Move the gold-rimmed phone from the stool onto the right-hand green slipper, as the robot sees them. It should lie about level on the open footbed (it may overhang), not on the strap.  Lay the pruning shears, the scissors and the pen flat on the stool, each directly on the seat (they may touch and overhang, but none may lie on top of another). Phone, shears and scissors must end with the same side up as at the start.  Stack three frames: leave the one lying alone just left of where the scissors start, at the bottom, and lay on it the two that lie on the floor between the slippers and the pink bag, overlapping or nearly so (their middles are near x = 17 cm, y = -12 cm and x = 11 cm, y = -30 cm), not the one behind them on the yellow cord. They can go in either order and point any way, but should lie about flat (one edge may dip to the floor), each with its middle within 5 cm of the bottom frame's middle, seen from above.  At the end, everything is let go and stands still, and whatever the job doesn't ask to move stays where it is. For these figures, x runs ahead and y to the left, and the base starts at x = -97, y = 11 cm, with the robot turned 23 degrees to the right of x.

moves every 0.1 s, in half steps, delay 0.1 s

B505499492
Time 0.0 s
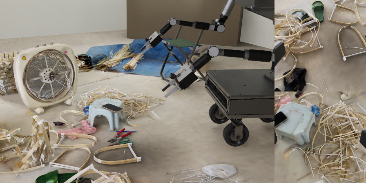C520 R507631808427569496492498600082e649590822 L529636605426567496495500600082e674592607 E500552

L506508498 B510499487
L506508498 B515499483
L504506498 B518498480
L502504498 B519498479
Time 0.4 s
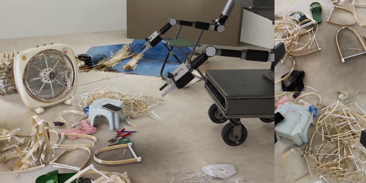C520 R506631812427569498495498600082e649590823 L524636608426567498498500600082e669592607 E500552

B519498479
B518498479
B518497479
B518497479
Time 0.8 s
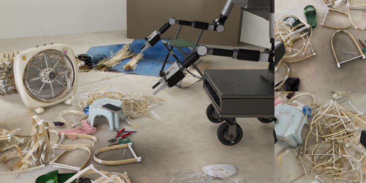C520 R505631820427569500499498600082e649590825 L515636615426567501502500600082e660592608 E500552

B519497479
B519498478
B519498478
B519498478
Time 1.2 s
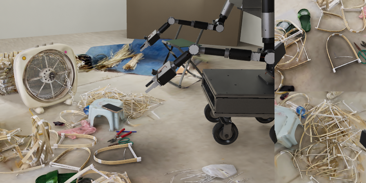C520 R505631827427569503503498600082e649590827 L506636623426567504506500600082e651592610 E500552

B519498478
B519497479
B519497479
B519497479
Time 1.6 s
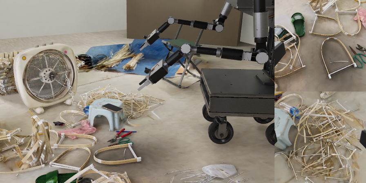C520 R505631835427569506507498600082e649590828 L498636631426567507510500599082e642592611 E500552

B519498479
B519498478
B519498478
B519498478
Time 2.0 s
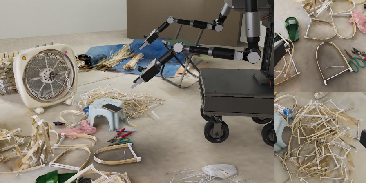C520 R505631843428569509511498599082e648590830 L490636639426567510514500599082e633592614 E500552

B519498479
B519498479
B518498479
B518497479
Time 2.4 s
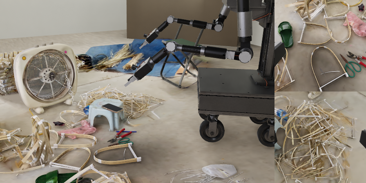C520 R506631850428569512515498599082e648590832 L482636647427567513518500598082e624592616 E500552

B518497479
B519497478
B519498478
B519498478
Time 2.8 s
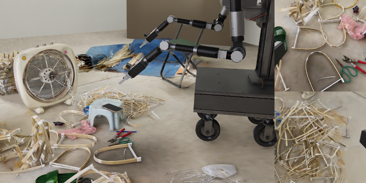C520 R507631858429569515519498598082e648590834 L475636656427567516522500598082e615592619 E500552

B519498478
B519498479
B519498479
B519498479
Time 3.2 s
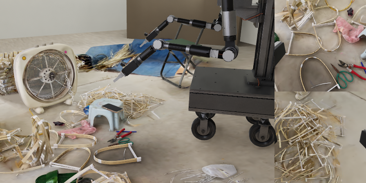C520 R508631865430569518523498597082e648590835 L468636665428567519526500597082e606592622 E500552

B519498479
B519498478
B519498478
B519498478
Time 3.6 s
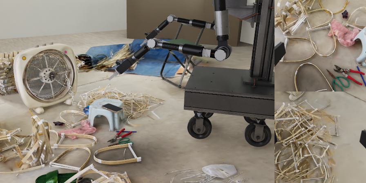C520 R509631873430569521527498596082e648590837 L461636674429567522530500595082e598592626 E500552

B519497479
B519497479
B519497479
B519498479
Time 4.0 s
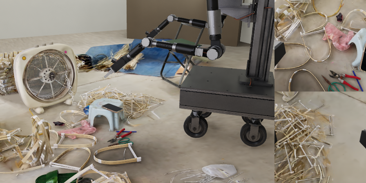C520 R511631880431569524531498595082e649590839 L455636684430567525534500594082e590592630 E500552

B519498478
B519498478
B519498478
B519498478
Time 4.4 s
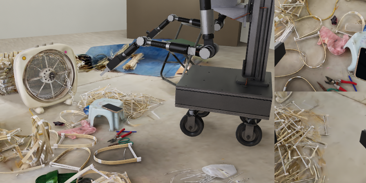C520 R513631888432569527535498594082e649590841 L449636694431567528538500593082e581592635 E500552

B519498479
B519498479
B519498479
B519498479
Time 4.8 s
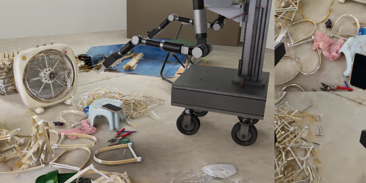C520 R516631895433569529539498592082e649590842 L443636703432567531541500591082e573592639 E500552

B519498478
B519498478
B519498478
B519498478
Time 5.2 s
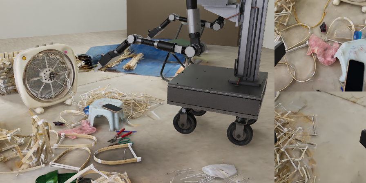C520 R518631902435569532542498591082e650590844 L438636714433567533545500589082e565592644 E500552

B519498479
B519498479
B519498479
B519498479
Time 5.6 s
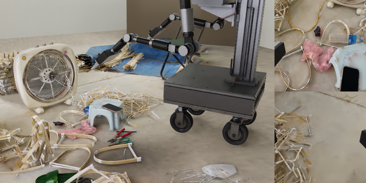C520 R521631909436569535546498589082e650590846 L433636724435567536549500587082e558592650 E500552

B519498478
B519498478
B519498478
B519498479
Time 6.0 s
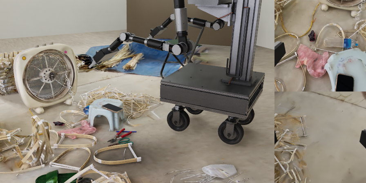C520 R524631916437569537550498587082e651590848 L429636735436567539552500585082e550592655 E500552

B519498479
B515499485
B510499490
B505499495
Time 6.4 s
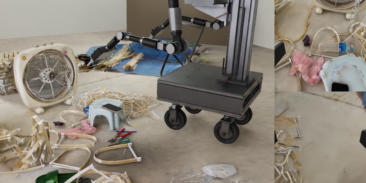C520 R527631922439569539553498585082e651590849 L426636744438567541555500583082e545592660 E500552

hold
hold
hold
hold
E571526
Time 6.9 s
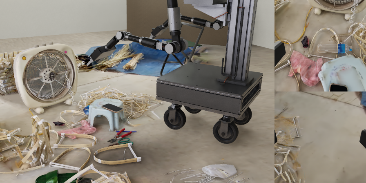C520 R528631922439569540553498585082e651590849 L426636745438567541555500583082e544592661 E504553

E571526
E529510
hold
hold
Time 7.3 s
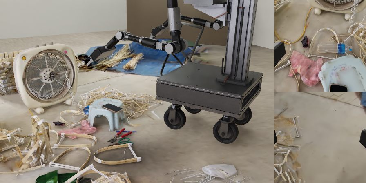C520 R528631922439569540553498585082e651590849 L426636745438567541555500583082e544592661 E514557

L493518481499496496468
L485538463497492492468
L476562438496486489489
L470578421495482487500
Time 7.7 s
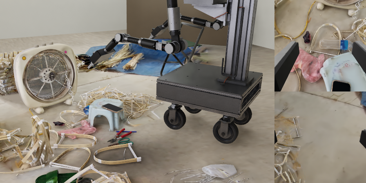C520 R528631922439569540553498585082e651590849 L423644738440571536551499586052e542592660 E514557

L468584414495480485500
L468584414495480485500
L466584415495480485500
L466584415497480484500
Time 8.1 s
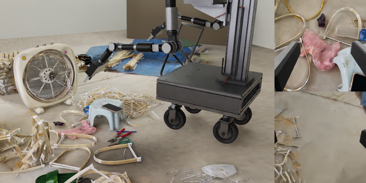C520 R528631922439569540553498585082e651590849 L417663720444579525537497593051e537591660 E514557

L466582415497480486500
L468584414495480485500
L468584414495480485500
L464582415495480485500
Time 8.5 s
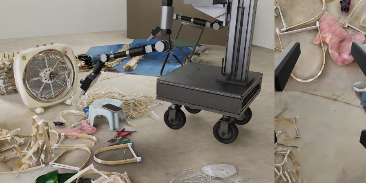C520 R528631922439569540553498585082e651590849 L410682702450586515523497597051e526588661 E514557

L466584416495482485500
L464582417495482485500
L467582418495480485500
L467572442498484488500
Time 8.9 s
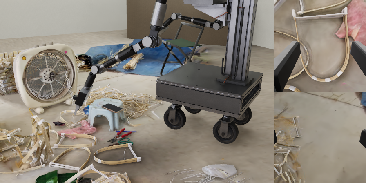C520 R528631922439569540553498585082e651591849 L404701683459591505508498600051e507581666 E514557

L477540459497490492500
L483516470496492495500
L488520477498494494500
L491522486
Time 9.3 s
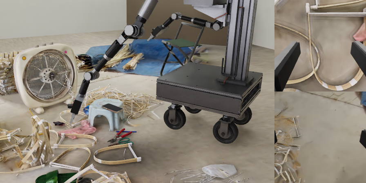C520 R528631922439569540553498585082e651593849 L400708678464593501502499600051e489572673 E514557

L495518491499498498500
R500494500 L499510496
R500490500
R502490499
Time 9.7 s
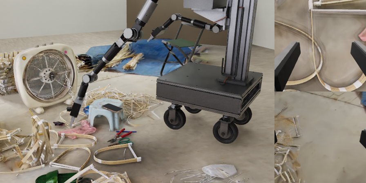C520 R528632922439569540553498585082e651596850 L399710676465594501501500600051e488575673 E514557

R500492500
R500496500
hold
hold
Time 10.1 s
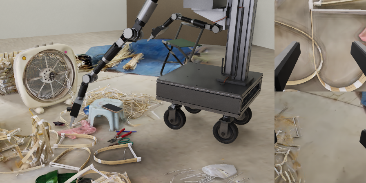C520 R528631922439569540553498585082e651596850 L399710676465594501501500600051e488576673 E514557

hold
hold
L499508498500500500485e511518494
L499516496500498500485e508526493
L497530492500498500495
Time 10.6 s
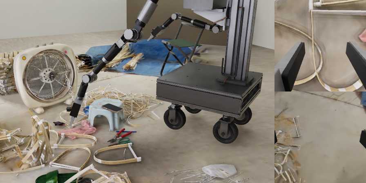C520 R528631922439569539553498585082e650598850 L399711676464593501500499600038e489578672 E514557

L497536491
L497538491499500498500
R500494500 L497538491501500496500
R500490500 L495538491
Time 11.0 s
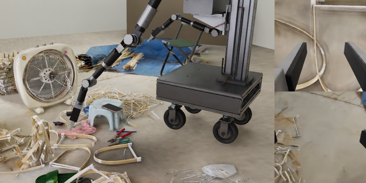C520 R528632922439569539553498585082e649606851 L399719674466594500500500600037e488585672 E514557

R500488500 L495538491
R502486499 L497540491499498498500
R502484499 L497540491
R500484500 L495538491499498498500e502550493
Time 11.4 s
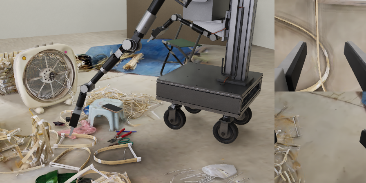C520 R528633922439569539553498585082e647614853 L398727672467595500499500600037e486593671 E514557

R500484500 L497538491e503550490
R502484499 L497540491501500497500
R502482499 L497540492
R500484500 L494540496e501548497
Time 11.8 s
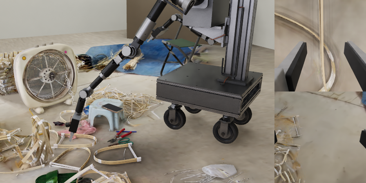C520 R528633922439569539553498585082e644622855 L398735670469595500499500600037e486601670 E514557

R500482500 L499542496e507552495
R502482499 L500540500
R501482497 L500538500
R501484497 L500528500
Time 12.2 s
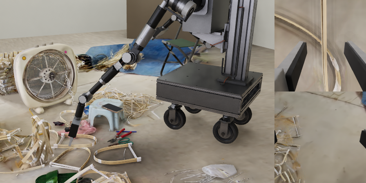C520 R528633922439569540553498585082e641628857 L397742670469595500499500600037e486609670 E514557

R502484499 L500520500
R502484499 L500512500
R500486500 L500506500
R502488499 L498498501499500498463e507510495
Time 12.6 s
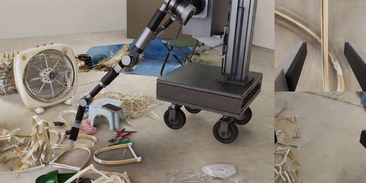C520 R528632922439569540553498585082e639631859 L397745670469595500499500600037e485611670 E514557

R502492499 L499500498500500500463e511514494
R500494500 L502504499500498500489
R500496500
Le507506489
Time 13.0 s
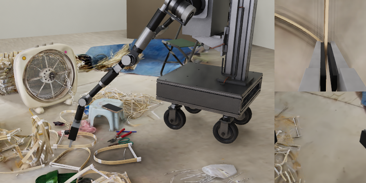C520 R527631922439569539553498585082e639631859 L396744669469595499497500600003e485611670 E514557

Le512512487
L502502495
hold
hold
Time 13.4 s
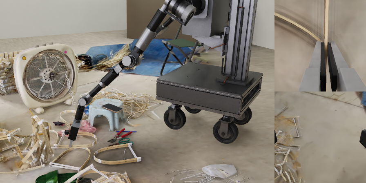C520 R528631922439569539553498585082e639631859 L396744669469595499498500600003e486612669 E514557

hold
hold
hold
hold
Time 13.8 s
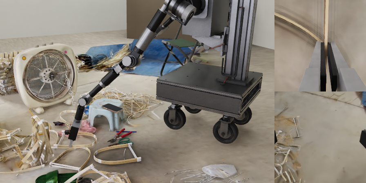C520 R528631922439569539553498585082e639631859 L397744669469595499498500600003e488614668 E514557

hold
L498482501
L500466500
L531456479
L558448465
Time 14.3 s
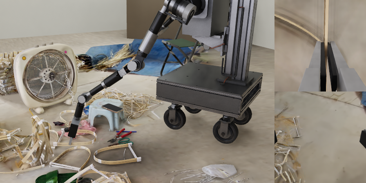C520 R528631922439569540553498585082e639631859 L398737669470595499498500600003e499621663 E514557

L590466443499502498498
L607482432
L614494427499500498498
L614500427499500496498
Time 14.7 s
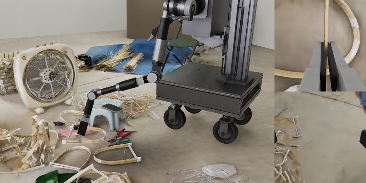C520 R528631922439569540553498585082e639631859 L418731656471596499499500600003e525631650 E514557

L614502427
L614504427501500497498
L616508427
L614508427499500496498
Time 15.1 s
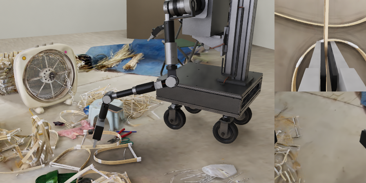C520 R528631922439569540553498585082e639631859 L442732641473596500499500600003e547632640 E514557

L602520436
L592532442e565482462
L554546468e525492481
L517556490499500496498
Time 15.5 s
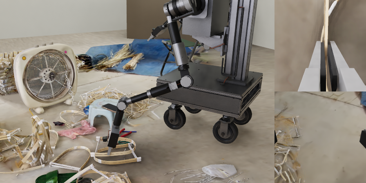C520 R528631922439569540553498585082e639631859 L460739629474597499498500600003e560630633 E514557

L501544502
L497526503
L498512501
L498504501
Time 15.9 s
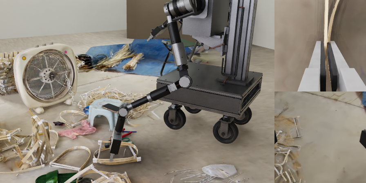C520 R527631922439569539552498585082e638631859 L460744629475597499498500600003e559631634 E514557

L498504501500500500522
L498504501500500500522
L498502501500500500507
hold
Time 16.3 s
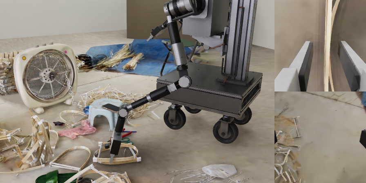C520 R527631922439569539553498585082e638631859 L460745630475597499498500600024e558631634 E514557

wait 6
L500486500
L500474500
L500462500501492502500
L499452498499482503500
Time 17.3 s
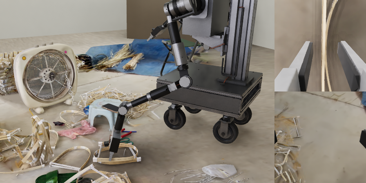C520 R527631922439569539553498585082e638631859 L459740630475597499496500600024e559631636 E514557

L482446504497462503526
L465442508498446505526
L446448517500440506506
L438456517499440504500
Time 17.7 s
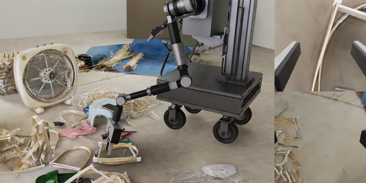C520 R527631922439569539553498585082e638631859 L454728630475596487460502592050e558634648 E514557

L430464518498442505500
L426468520498442505500
L427472521498440505500
L424472520498440507500
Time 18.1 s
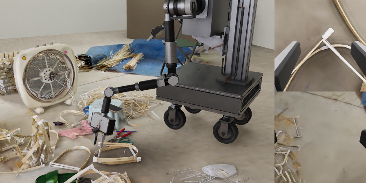C520 R527631922439569539553498585082e638631859 L439721633480595474424502565050e541636664 E514557

L426476520498444507500
L428478519498444505500
L444482515499458503500
L457486511499472503500
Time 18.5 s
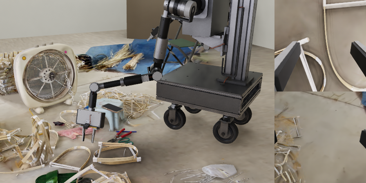C520 R528631922439569539553498585082e638631859 L426717637489594467405499531050e523632675 E514557

L480496505501486502500
L492498503
hold
hold
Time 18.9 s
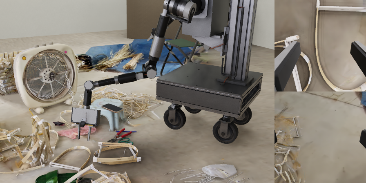C520 R528631922439569540553498585082e639631859 L423716638490594466403499525050e517630676 E514557

hold
L503526497504498499486
L506550494508498497486
L511578490513498495495
L514600486517498494500
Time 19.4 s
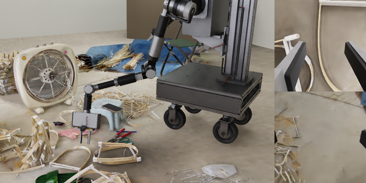C520 R528631922439569540553498585082e639631859 L425727637492596472403499524038e514629673 E514557

L514594485513498495500
L511580488511498496500
L506564494508498497500
L500550494
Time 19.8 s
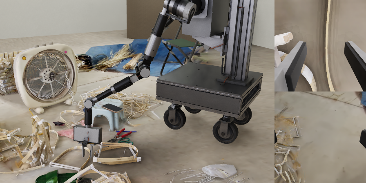C520 R528631922439569540553498585082e639631859 L427745634495598480403500523038e506626667 E514557

L499534498
L499522498
L497512499
hold
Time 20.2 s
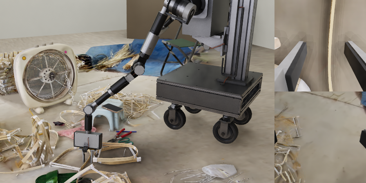C520 R528631922439569540553498585082e639631859 L428751634496598480403501523038e500622665 E514557

L500500500500500500463
L500500500500500500463
L500500500500500500488
hold
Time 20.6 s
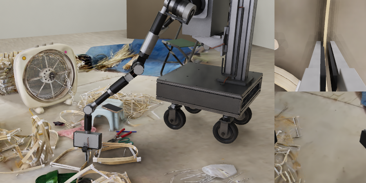C520 R528631922439569540553498585082e639631859 L427750634495598480402500522003e499622665 E514557

hold
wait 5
L500484500
L498468501
L505446502500506500498
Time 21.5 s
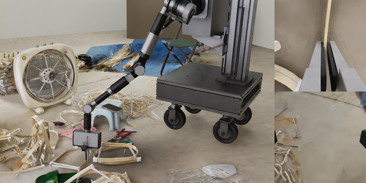C520 R528631922439569540553498585082e639631859 L426746634495598480403500523003e504624666 E514557

L509422501500512500498
L536414500501514502498
L559410498501518502498
L590438496500518500498
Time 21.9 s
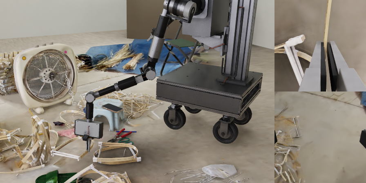C520 R528631922439569540553498585082e639631859 L433727634493598481406500535003e522632669 E514557

L609466495499518503498
L623494494500518500498
L625508494499518498498
L624516492499518498498
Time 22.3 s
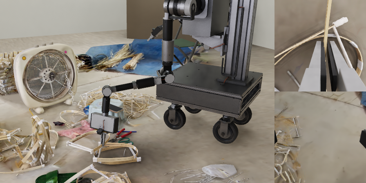C520 R528631922439569540553498585082e639631859 L456723633490598482413500549003e548636671 E514557

L625520494500518500498
L604534495500518500498e607490473
L583546496499516498498e582488462
L547550494499510498498
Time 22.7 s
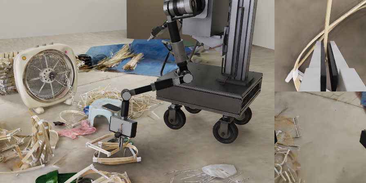C520 R528631922439569540553498585082e639631859 L477730632487598483420500560003e568635669 E514557

L516548497
L502536499
L500524500
L500512500e500500481
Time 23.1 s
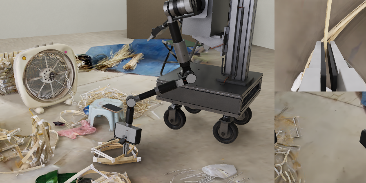C520 R528631922439569540553498585082e638631859 L480738632488598484421500561003e571635665 E514557

Le502500482
L500500500500500500522
L500500500500500500522
L500502500500500500508
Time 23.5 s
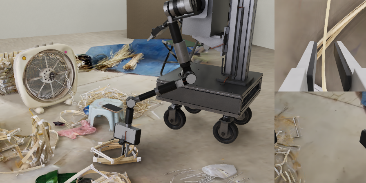C520 R528631922439569539553498585082e638631859 L479738632487598484421500561024e571635664 E514557

hold
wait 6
L500486500
L500474500
L499452503500506500500
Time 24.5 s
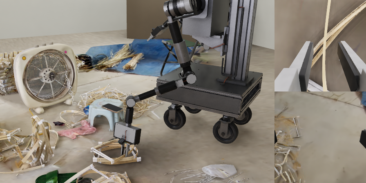C520 R528631922439569539553498585082e638631859 L479736632487598484421500561024e572635663 E514557

L499434503500514500500
L492412526501528502540e535490460
L486396551501540502540e534488452
L480406577498544501532
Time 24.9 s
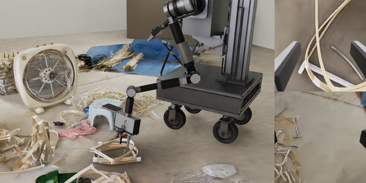C520 R528631922439569539553498585082e638631859 L478717638484598487434500576064e576633659 E514557

L474420596500544500518
L471434612501544502505
L468442615501544502500
L467452622503544501500e462510488
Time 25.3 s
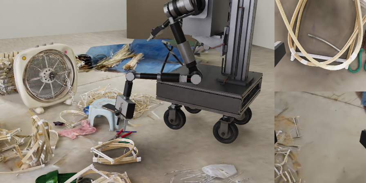C520 R527631922439569539553498585082e638631859 L473703659481598492462500593082e575634657 E514557

L465456625501544502500e452512489
L467462624498546501500
L464466627501546502500
L464468627503544501500
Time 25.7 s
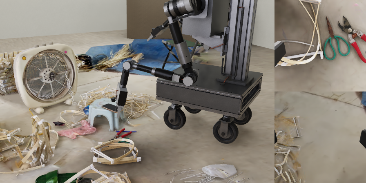C520 R527631922439569539553498585082e638631859 L466694686479598499495500600082e564636658 E514557

L464470627500544500500
L464472627501544502500
L464472627501544502500
L464472627501544502500
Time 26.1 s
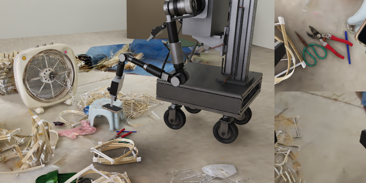C520 R527631922439569539553498585082e638631859 L459688713479598506528500596082e548637664 E514557

L462472628501544502500
L464478627500544500500
L464482627501544502500e418484563
L474516583501534502500e452490534
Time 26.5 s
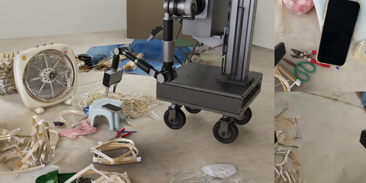C520 R527631922439569539553498585082e638631859 L452684739482598512558501581082e533636672 E514557

L489550540500524500500
L497550510500512500500
L500534500
L502526499
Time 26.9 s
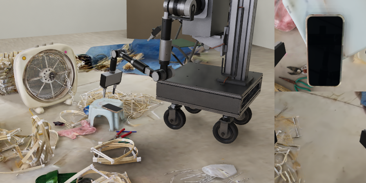C520 R528631922439569540553498585082e639631859 L450692746483597515567500574082e528635675 E514557

L502522499
L500512500
hold
hold
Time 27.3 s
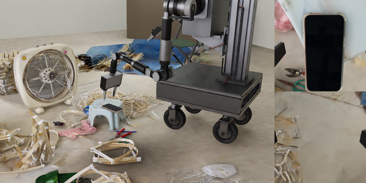C520 R528631922439569540553498585082e639631859 L451695746483597515567500574082e529635675 E514557

hold
L501524502
L499550504497502499500
L501560502
L500560500
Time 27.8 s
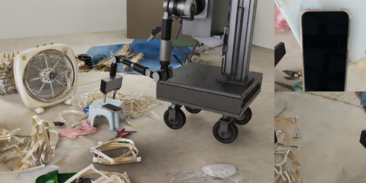C520 R528631922439569540553498585082e639631859 L450704746484598514567500574082e529635675 E514557

L501546497
L501532497
L500524500
L502522499
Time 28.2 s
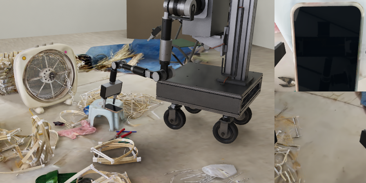C520 R528631922439569540553498585082e639631859 L450711746484598514568500574082e528635675 E514557

L500512500
L500504500
L501502502501500502478
L500502500500500500478
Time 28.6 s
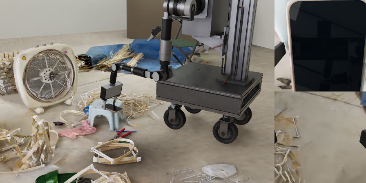C520 R528631922439569540553498585082e639631859 L450713746483598514568501574075e529635675 E514557

L500500500500500500486
L500500500500500500486
L502502499500500500486
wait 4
L500482500
L500464500
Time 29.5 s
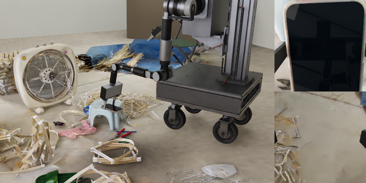C520 R528631922439569540553498585082e639631859 L451712745484598514568501574074e529635674 E514557

L489452470500490500490
L482446438500478500490
L474468403501472502490
L469492384501470502490
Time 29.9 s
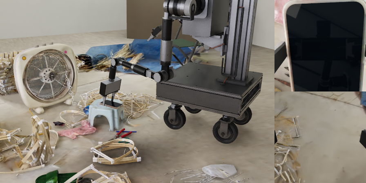C520 R528631922439569540553498585082e639631859 L447702735482597513558500582074e531636670 E514557

L467508372500470500490
L468514374500470500490
L467518372500468500490
L470520373500470500490
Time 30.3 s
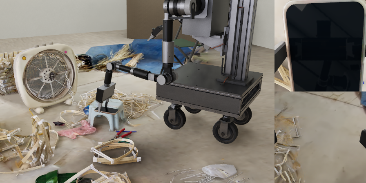C520 R528631922439569540553498585082e639631859 L441705708480598508537500593074e534636660 E514557

L468522374500470500490
L468524374499468498490
L470526373497468499490
L468526374498470501490
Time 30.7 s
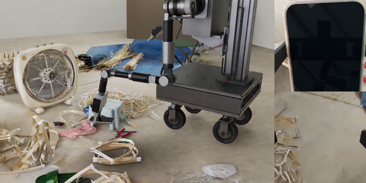C520 R528631922439569540553498585082e639631859 L434710681479598503515500599074e535635652 E514557

L468528374500470500490
L468526374500468500490
L468526375500470500490
L468526375500470500490
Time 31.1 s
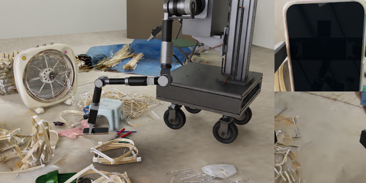C520 R528631922439569540553498585082e639631859 L428717655479598499493500600074e531633646 E514557

L466526374498468501490
L466526376498468501490
L467528378500470500490
L466528376500470500490
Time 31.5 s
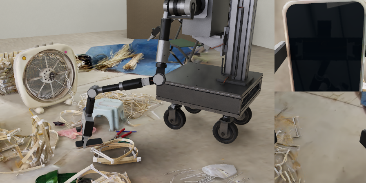C520 R528631922439569540553498585082e639631859 L421723628480598493470500595074e522628641 E514557

L466528376500470500490
L465530379500470500490
L467540384500468500490
L466544406500472500490
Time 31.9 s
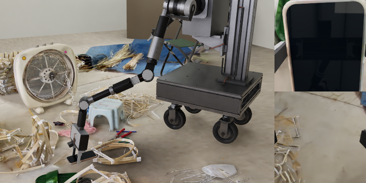C520 R528631922439569540553498585082e639631859 L415732602482598489449500586074e505619637 E514557

L480524439500482500490
L491522474498490501490
L498544494500490500490
L501548502
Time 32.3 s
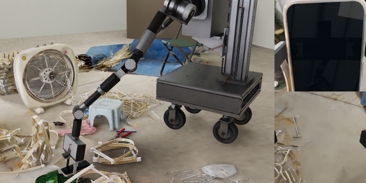C520 R528631922439569539553498585082e637633860 L413740594483598487439500580074e488610637 E514557

L498536501
R500494500 L497526499
R500488500 L498522501
R502488499 L498512501
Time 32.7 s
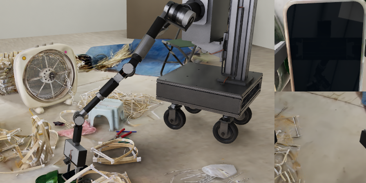C520 R528632922439569539553498585082e635638862 L413745594484598487439500579074e486615638 E514557

R500488500 L499504498
R500488500 L500500500500500500514
R500490500 L500500500500500500508
R502494499
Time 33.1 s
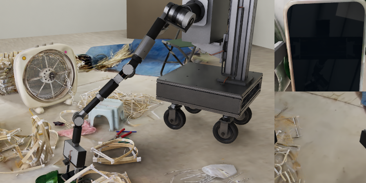C520 R528631922439569540553498585082e634639863 L412745594483598487439500579083e486616638 E514557

hold
hold
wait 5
L492488494
L483476489
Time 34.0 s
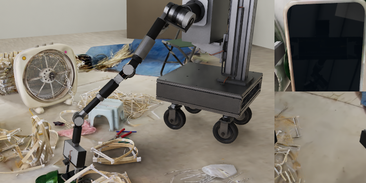C520 R528631922439569540553498585082e634639863 L412744594483598487439500579083e488618637 E514557

L484454491498502501500
L487438494
L527444533499504504468
L553448579498506505468
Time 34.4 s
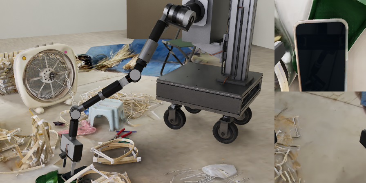C520 R528631922439569540553498585082e634639863 L409731596481597486441500581061e501626636 E514557

L572468600498508505489
L574482605498508505500
L575490609497506503500
L574496612499506503500
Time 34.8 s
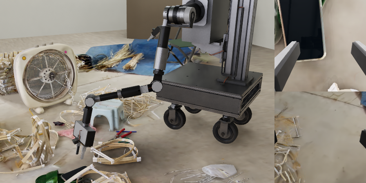C520 R528631922439569540553498585082e634639863 L425726618478596485444500583052e528641643 E514557

L574500612499508504500
L574500612499508503500
L576502611499508503500
L572504612499508504500
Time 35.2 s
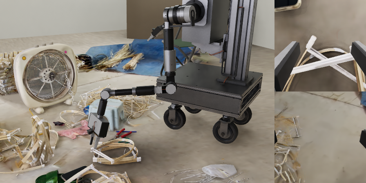C520 R528631922439569540553498585082e633639863 L439725641474595485449500586051e547646656 E514557

L576506613499506503500
L574506614499506503500
L574506614499508503500e577494538
L574506612499508503500e574492524
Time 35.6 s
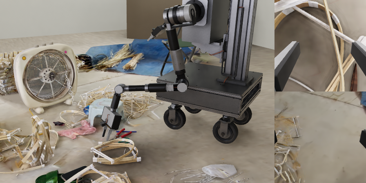C520 R528631922439569540553498585082e634639863 L455726665471595485453500588051e564647668 E514557

L572508608497508503500
L572508608499506503500
L557506584501504502500e539492497
L540504558501504502500e518498466
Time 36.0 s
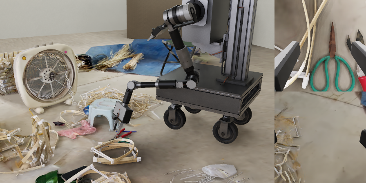C520 R528631922439569540553498585082e634639863 L468727687468594486457499590051e576645673 E514557

L518500526
L505502507
L500500500
hold
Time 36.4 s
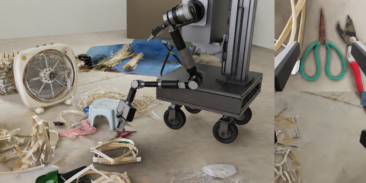C520 R528631922439569540553498585082e634639863 L470727689467593486458499591051e577645670 E514557

L492528496504500492475
L485554493505498485475
L476570487507498483492e417516457
L474582488510498480500e406514451
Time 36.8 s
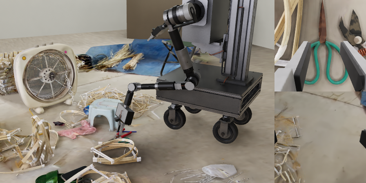C520 R528631922439569540553498585082e634639863 L469737689476597490457499590028e570646668 E514557

L480570486504500488500
L487556494
L499542498
L501526497
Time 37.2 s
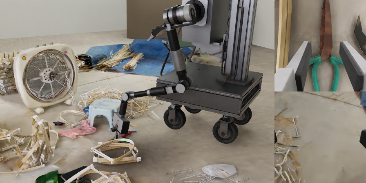C520 R528631922439569540553498585082e634639863 L467750687482598491457500590028e559648663 E514557

L498512501
Le495500491
L500500500500500500472e497500491
L500500500500500500472
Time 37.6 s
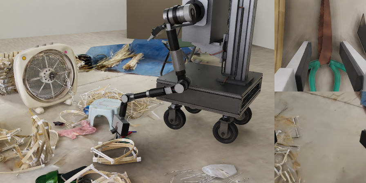C520 R528631922439569540553498585082e634639863 L466751687482598491457500590014e558648663 E514557

L500500500500500500486
L500500500500500500487
L500502500500500500487
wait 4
L500484500
L500466500
L497436503500508500490
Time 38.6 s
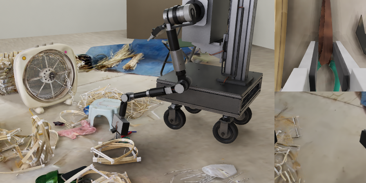C520 R528631922439569540553498585082e634639863 L466747686482598491456500590014e559648662 E514557

L496412508500516500490
L485398529501522502490
L478392546501524502490
L467402569501524502490
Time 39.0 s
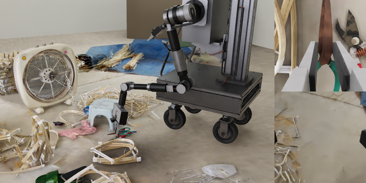C520 R528631922439569540553498585082e633639863 L464727692481598494470500596014e558648661 E514557

L459414582501524502490
L453426595503524501490
L449436603503524501490
L447448608501526502490
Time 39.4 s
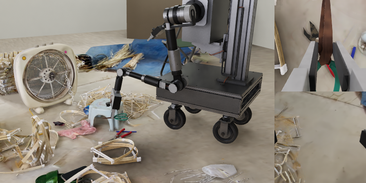C520 R528631922439569540553498585082e633639863 L456711711480598498488500599014e546648667 E514557

L446454610500526500490
L446458610500524500490
L444460613501524502490
L445466615501524502490
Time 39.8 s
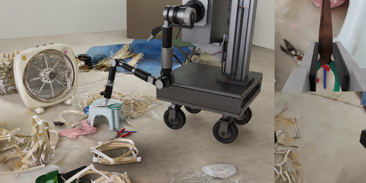C520 R528631922439569540553498585082e633639863 L444702733480598501507500600014e529645679 E514557

L445468615501524502490
L457506589500524500490
L468542564500522500490
L485554529500512500490
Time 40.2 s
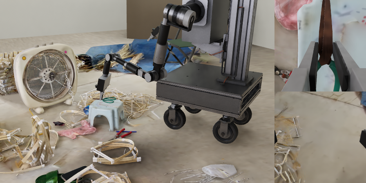C520 R528631922439569540553498585082e634639863 L436704753481598504524500597014e517640689 E514557

L496550508
L501540497
L501528497
L500514500
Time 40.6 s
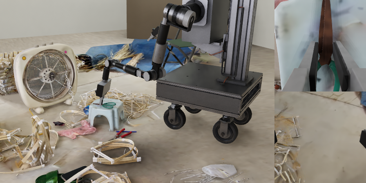C520 R528631922439569540553498585082e634639863 L436712754481598505526500596014e516640690 E514557

hold
L500500500500502500514e493500492
L500500500500502500513e493500492
hold
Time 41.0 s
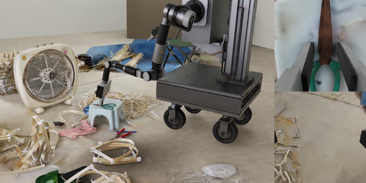C520 R528631922439569540553498585082e634639863 L436713754481598505527500596028e515640689 E514557

hold
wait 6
L500488500
L500476500
L505462496500494500500
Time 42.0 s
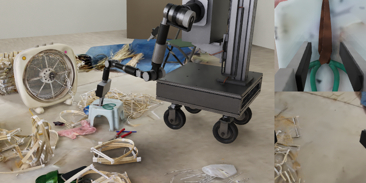C520 R528631922439569540553498585082e634639863 L436710754480598505527500596028e516640689 E514557

L507450491499488503500
L537456461499470504540
L566468430498454507540
L582486415498448507522
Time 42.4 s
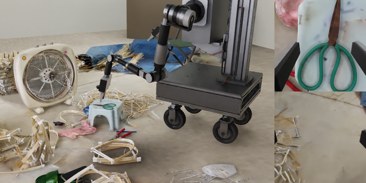C520 R528631922439569540553498585082e634639863 L442700745476597499505502600067e525643687 E514557

L586492414498448507507
L589504411498448507500e595522456
L587514412498448507500e588516450
L581540416498448505500
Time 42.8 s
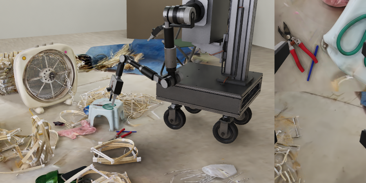C520 R528631922439569540553498585082e634639863 L459700727472595488465502593074e545648680 E514557

L575564424498448505500
L555588446498450505500e554500479
L539604465498452505500e519500487
L519582481497464503500
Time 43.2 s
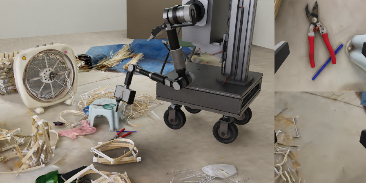C520 R528631922439569540553498585082e633639863 L471717715475594477431499573074e558648676 E514557

L507558491497476503500
L500528500499488503500e486502496
L502508499e485502486
hold
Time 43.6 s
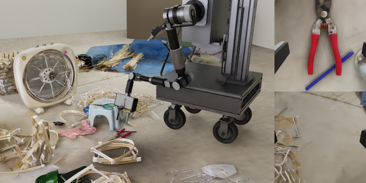C520 R528631922439569540553498585082e633639863 L472725714477593473424499565074e557648676 E514557

hold
hold
L498526501506500494500
L498554501513502489500
L497580497520502484500
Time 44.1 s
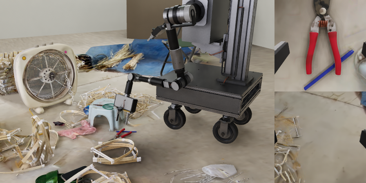C520 R528631922439569540553498585082e633639863 L472730715480596478424499565074e554648674 E514557

L497596497522500479500e453502468
L495580493512498487500e455500476
L493560492503500497500
L497540497
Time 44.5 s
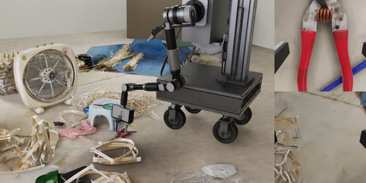C520 R528631922439569540553498585082e633639863 L472747714490599489424499565074e548648670 E514557

L499526498
L500512500
hold
L500502500500500500460
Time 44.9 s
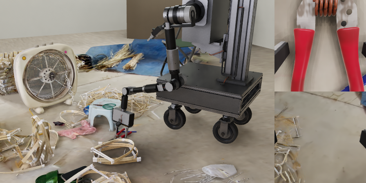C520 R528631922439569540553498585082e633639863 L472751714490599489424500565074e546648671 E514557

L500502500500500500460
L500500500500500500460
L500500500500500500462
L500500500500500500463
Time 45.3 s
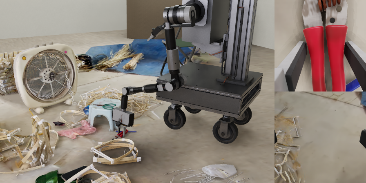C520 R528631922439569540553498585082e633639863 L472751714490599489424500565037e546648671 E514557

L500500500500500500463
L500502500500500500463
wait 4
L498484501
L500466500
L504436501500514500490
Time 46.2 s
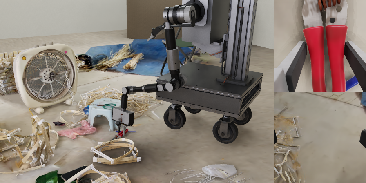C520 R528631922439569540553498585082e633639863 L471747714490599489424499565037e548648669 E514557

L513414500500526500490
L513396508503532501490
L512384515502536499490
L503384533500538500490
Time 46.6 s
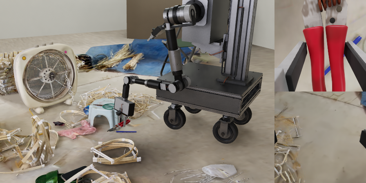C520 R528631922439569540553498585082e633639863 L474725715489599492441500581037e549649665 E514557

L495388551501538502490
L481406577501538502490
L472424595501538502490
L462448609503540501490
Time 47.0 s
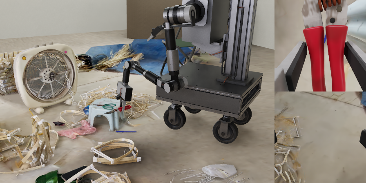C520 R528631922439569539553498585082e633639863 L472705729486599495466500594037e540648669 E514557

L456466615503540501490
L450480617501538502490e428480578
L451490619500538500490e429474582
L453494620500538500490
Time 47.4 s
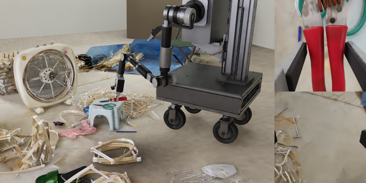C520 R528631922439569539553498585082e633639863 L462701753485599499496500600037e525644683 E514557

L451496619501538502490
L457510602501534502490
L463524587500532500490
L481538547500520500490
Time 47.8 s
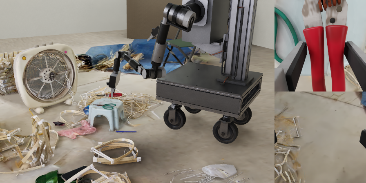C520 R528631922439569539553498585082e633639863 L454705775486599503523500597037e513637695 E514557

L491546512500508500490
L501540497
L501526497
L500512500
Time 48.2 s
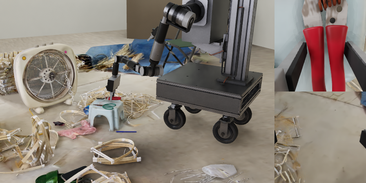C520 R528631922439569540553498585082e634639863 L453712777486599504527500596037e510635698 E514557

Le490498495
L500500500500500500520e490498495
L497500499499500503520
L498500501501500502512
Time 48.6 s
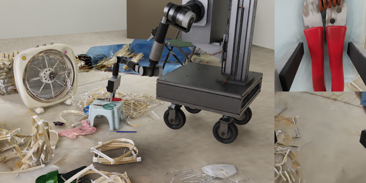C520 R528631922439569540553498585082e634639863 L453712778485599504527500596058e509635698 E514557

hold
hold
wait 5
L500488500
L500476500
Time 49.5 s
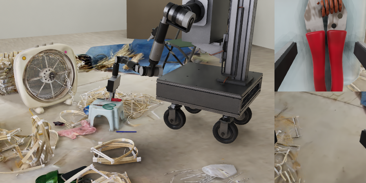C520 R528631922439569540553498585082e634639863 L453711778485599505527499596057e509635698 E514557

L500458500500498500500
L501446497499496503500
L522450460500494506493
L541458424503492508493
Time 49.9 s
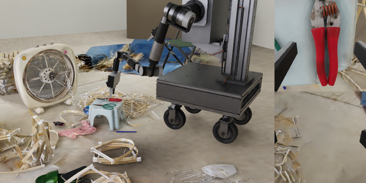C520 R528631923439569540553498585082e634639863 L454700776482598505524500597053e512637693 E514557

L556494400501490508500
L558516394501490510500
L561534391501490508500
L559542392501488508500
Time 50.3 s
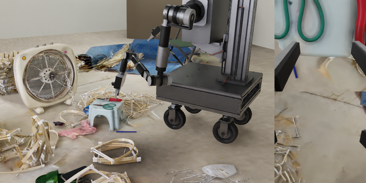C520 R528631923439569540553498585082e634639863 L466701754475597504516500599051e525645673 E514557

L559552396499488509500
L558560401499490509500
L549576417501492508500
L540590428501490508500
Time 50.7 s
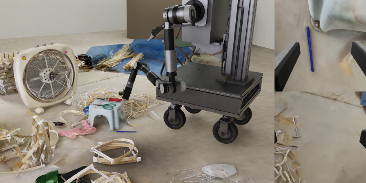C520 R528631922439569540553498585082e634639863 L476713735468595504508499600051e540647655 E514557

L524576455499492504500
Re500500500 L513538483e537502504
L502530495499498503500e530504513
L504522499
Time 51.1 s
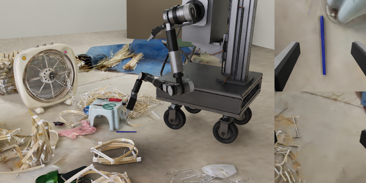C520 R528631922439569540553498585082e633639863 L479724729465593502504500600051e548647649 E514557

L504508499
hold
hold
L498526501501498496477
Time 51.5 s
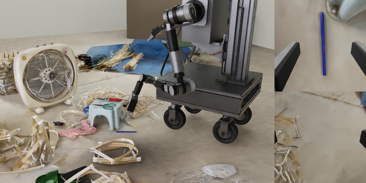C520 R528631922439569540553498585082e633639863 L480726728465594501504500600051e549647650 E514557

L497552499501496491477
L497576499500496487492
L496594499499494485500
L494578500500496489500
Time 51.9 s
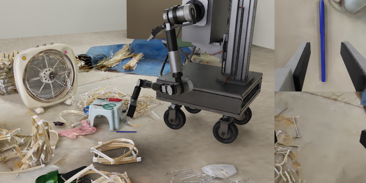C520 R528631922439569540553498585082e633639863 L479741728473596501501500600030e546648653 E514557

L498558501
L500538500
L500526500
L498512501
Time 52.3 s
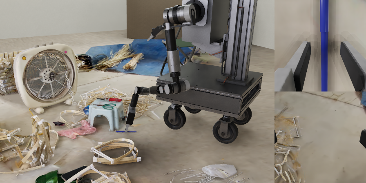C520 R528631922439569540553498585082e633639863 L479750729475597501501499600029e544648657 E514557

hold
L500500500500500500471
L500500500500500500471
L500500500500500500493
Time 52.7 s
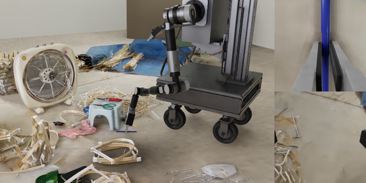C520 R528631922439569540553498585082e633639863 L479751728475597501501500600007e544648657 E514557

L500500500500500500493
L500500500500500500493
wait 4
L514488497
L529474492
L527442493
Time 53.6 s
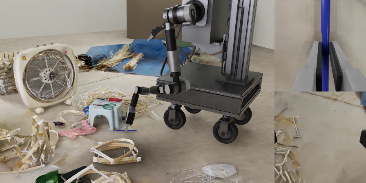C520 R528631922439569540553498585082e633639863 L482748728475597501501499600007e545648655 E514557

L518412496500504500493
L511392502500508500493
L511382502500510500493
L502380512503510501493
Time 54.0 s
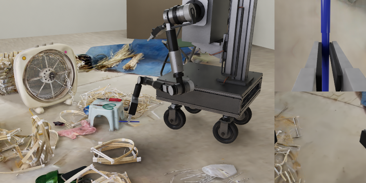C520 R528631922439569540553498585082e633639863 L484725728475597501505500600007e548648652 E514557

L496380518503508501493e498504513
L477388536500508500493e479506543
L461396552502508499493
L436424571503510501493
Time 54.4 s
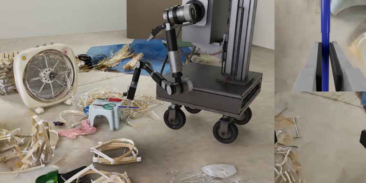C520 R528631922439569539553498585082e633639863 L481702733476597503511500599007e542648657 E514557

L419454584501510502493
L410484587501508502493
L405504586503508501493
L406514584500510500493
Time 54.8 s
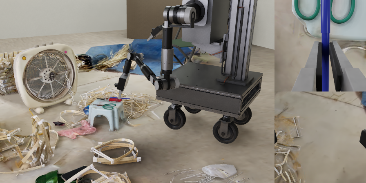C520 R527631922439569539553498585082e633639863 L463698751475597505519500598007e527645673 E514557

L406516584500510500493e432470585
L420528575501508502493e447472574
L435540563500506500493
L464546530
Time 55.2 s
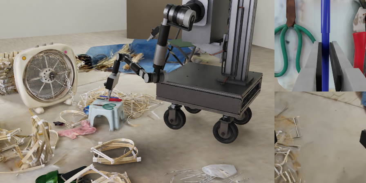C520 R527631922439569539553498585082e633639863 L447705766476597506525500597007e516641686 E514557

L488544508
L500540500
L502528499
L500512500
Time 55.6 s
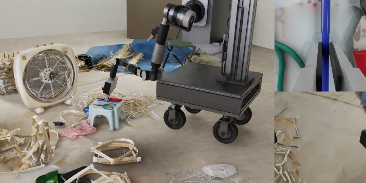C520 R528631922439569540553498585082e633639863 L445712768476597507526500597007e513639689 E514557

hold
L500500500500500500514
L502500499500500500511
hold
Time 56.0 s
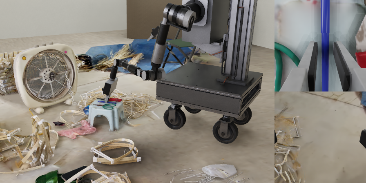C520 R528631922439569540553498585082e633639863 L445713768476597506526500597020e513639689 E514557

hold
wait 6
L500488500
L498476501
L498458501501502504500
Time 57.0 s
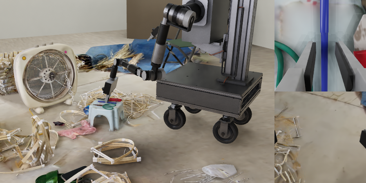C520 R528631922439569540553498585082e633639863 L445710768476597506526500597019e513639689 E514557

L500444500
L501416496503500509540
L499390492505500515540
L500386487504500518517
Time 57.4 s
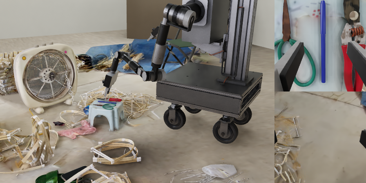C520 R528631922439569540553498585082e633639863 L445692767469595509526499596059e514640687 E514557

L499388485504500518500
L500414487504500511500
L500442489503500508500
L501472496e507504502
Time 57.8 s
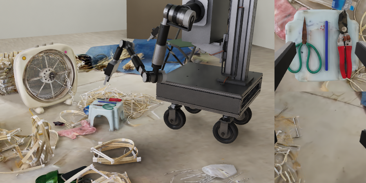C520 R528631922439569540553498585082e633639863 L445673764460591511526499597060e514640685 E514557

L500494500e508504504
hold
hold
hold
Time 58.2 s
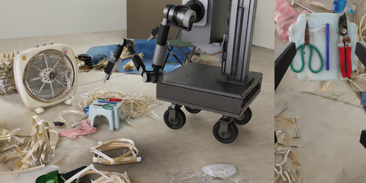C520 R528631922439569540553498585082e633639863 L445672764460591511526500597060e514640685 E514557

hold
hold
hold
hold
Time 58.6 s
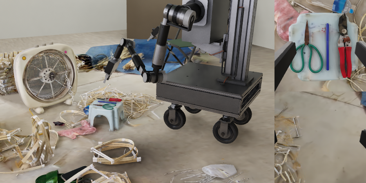C520 R528631922439569540553498585082e633639863 L445672764460591511526500597060e514640685 E514557

hold
hold
hold
hold
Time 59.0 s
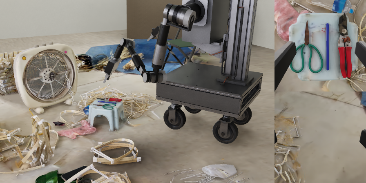C520 R528631922439569540553498585082e633639863 L445672764460591511526500597060e514640685 E514557

hold
hold
hold
hold
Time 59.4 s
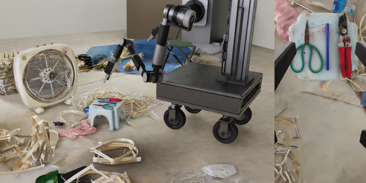C520 R528631922439569540553498585082e633639863 L445672764460591511526500597060e514640685 E514557

done
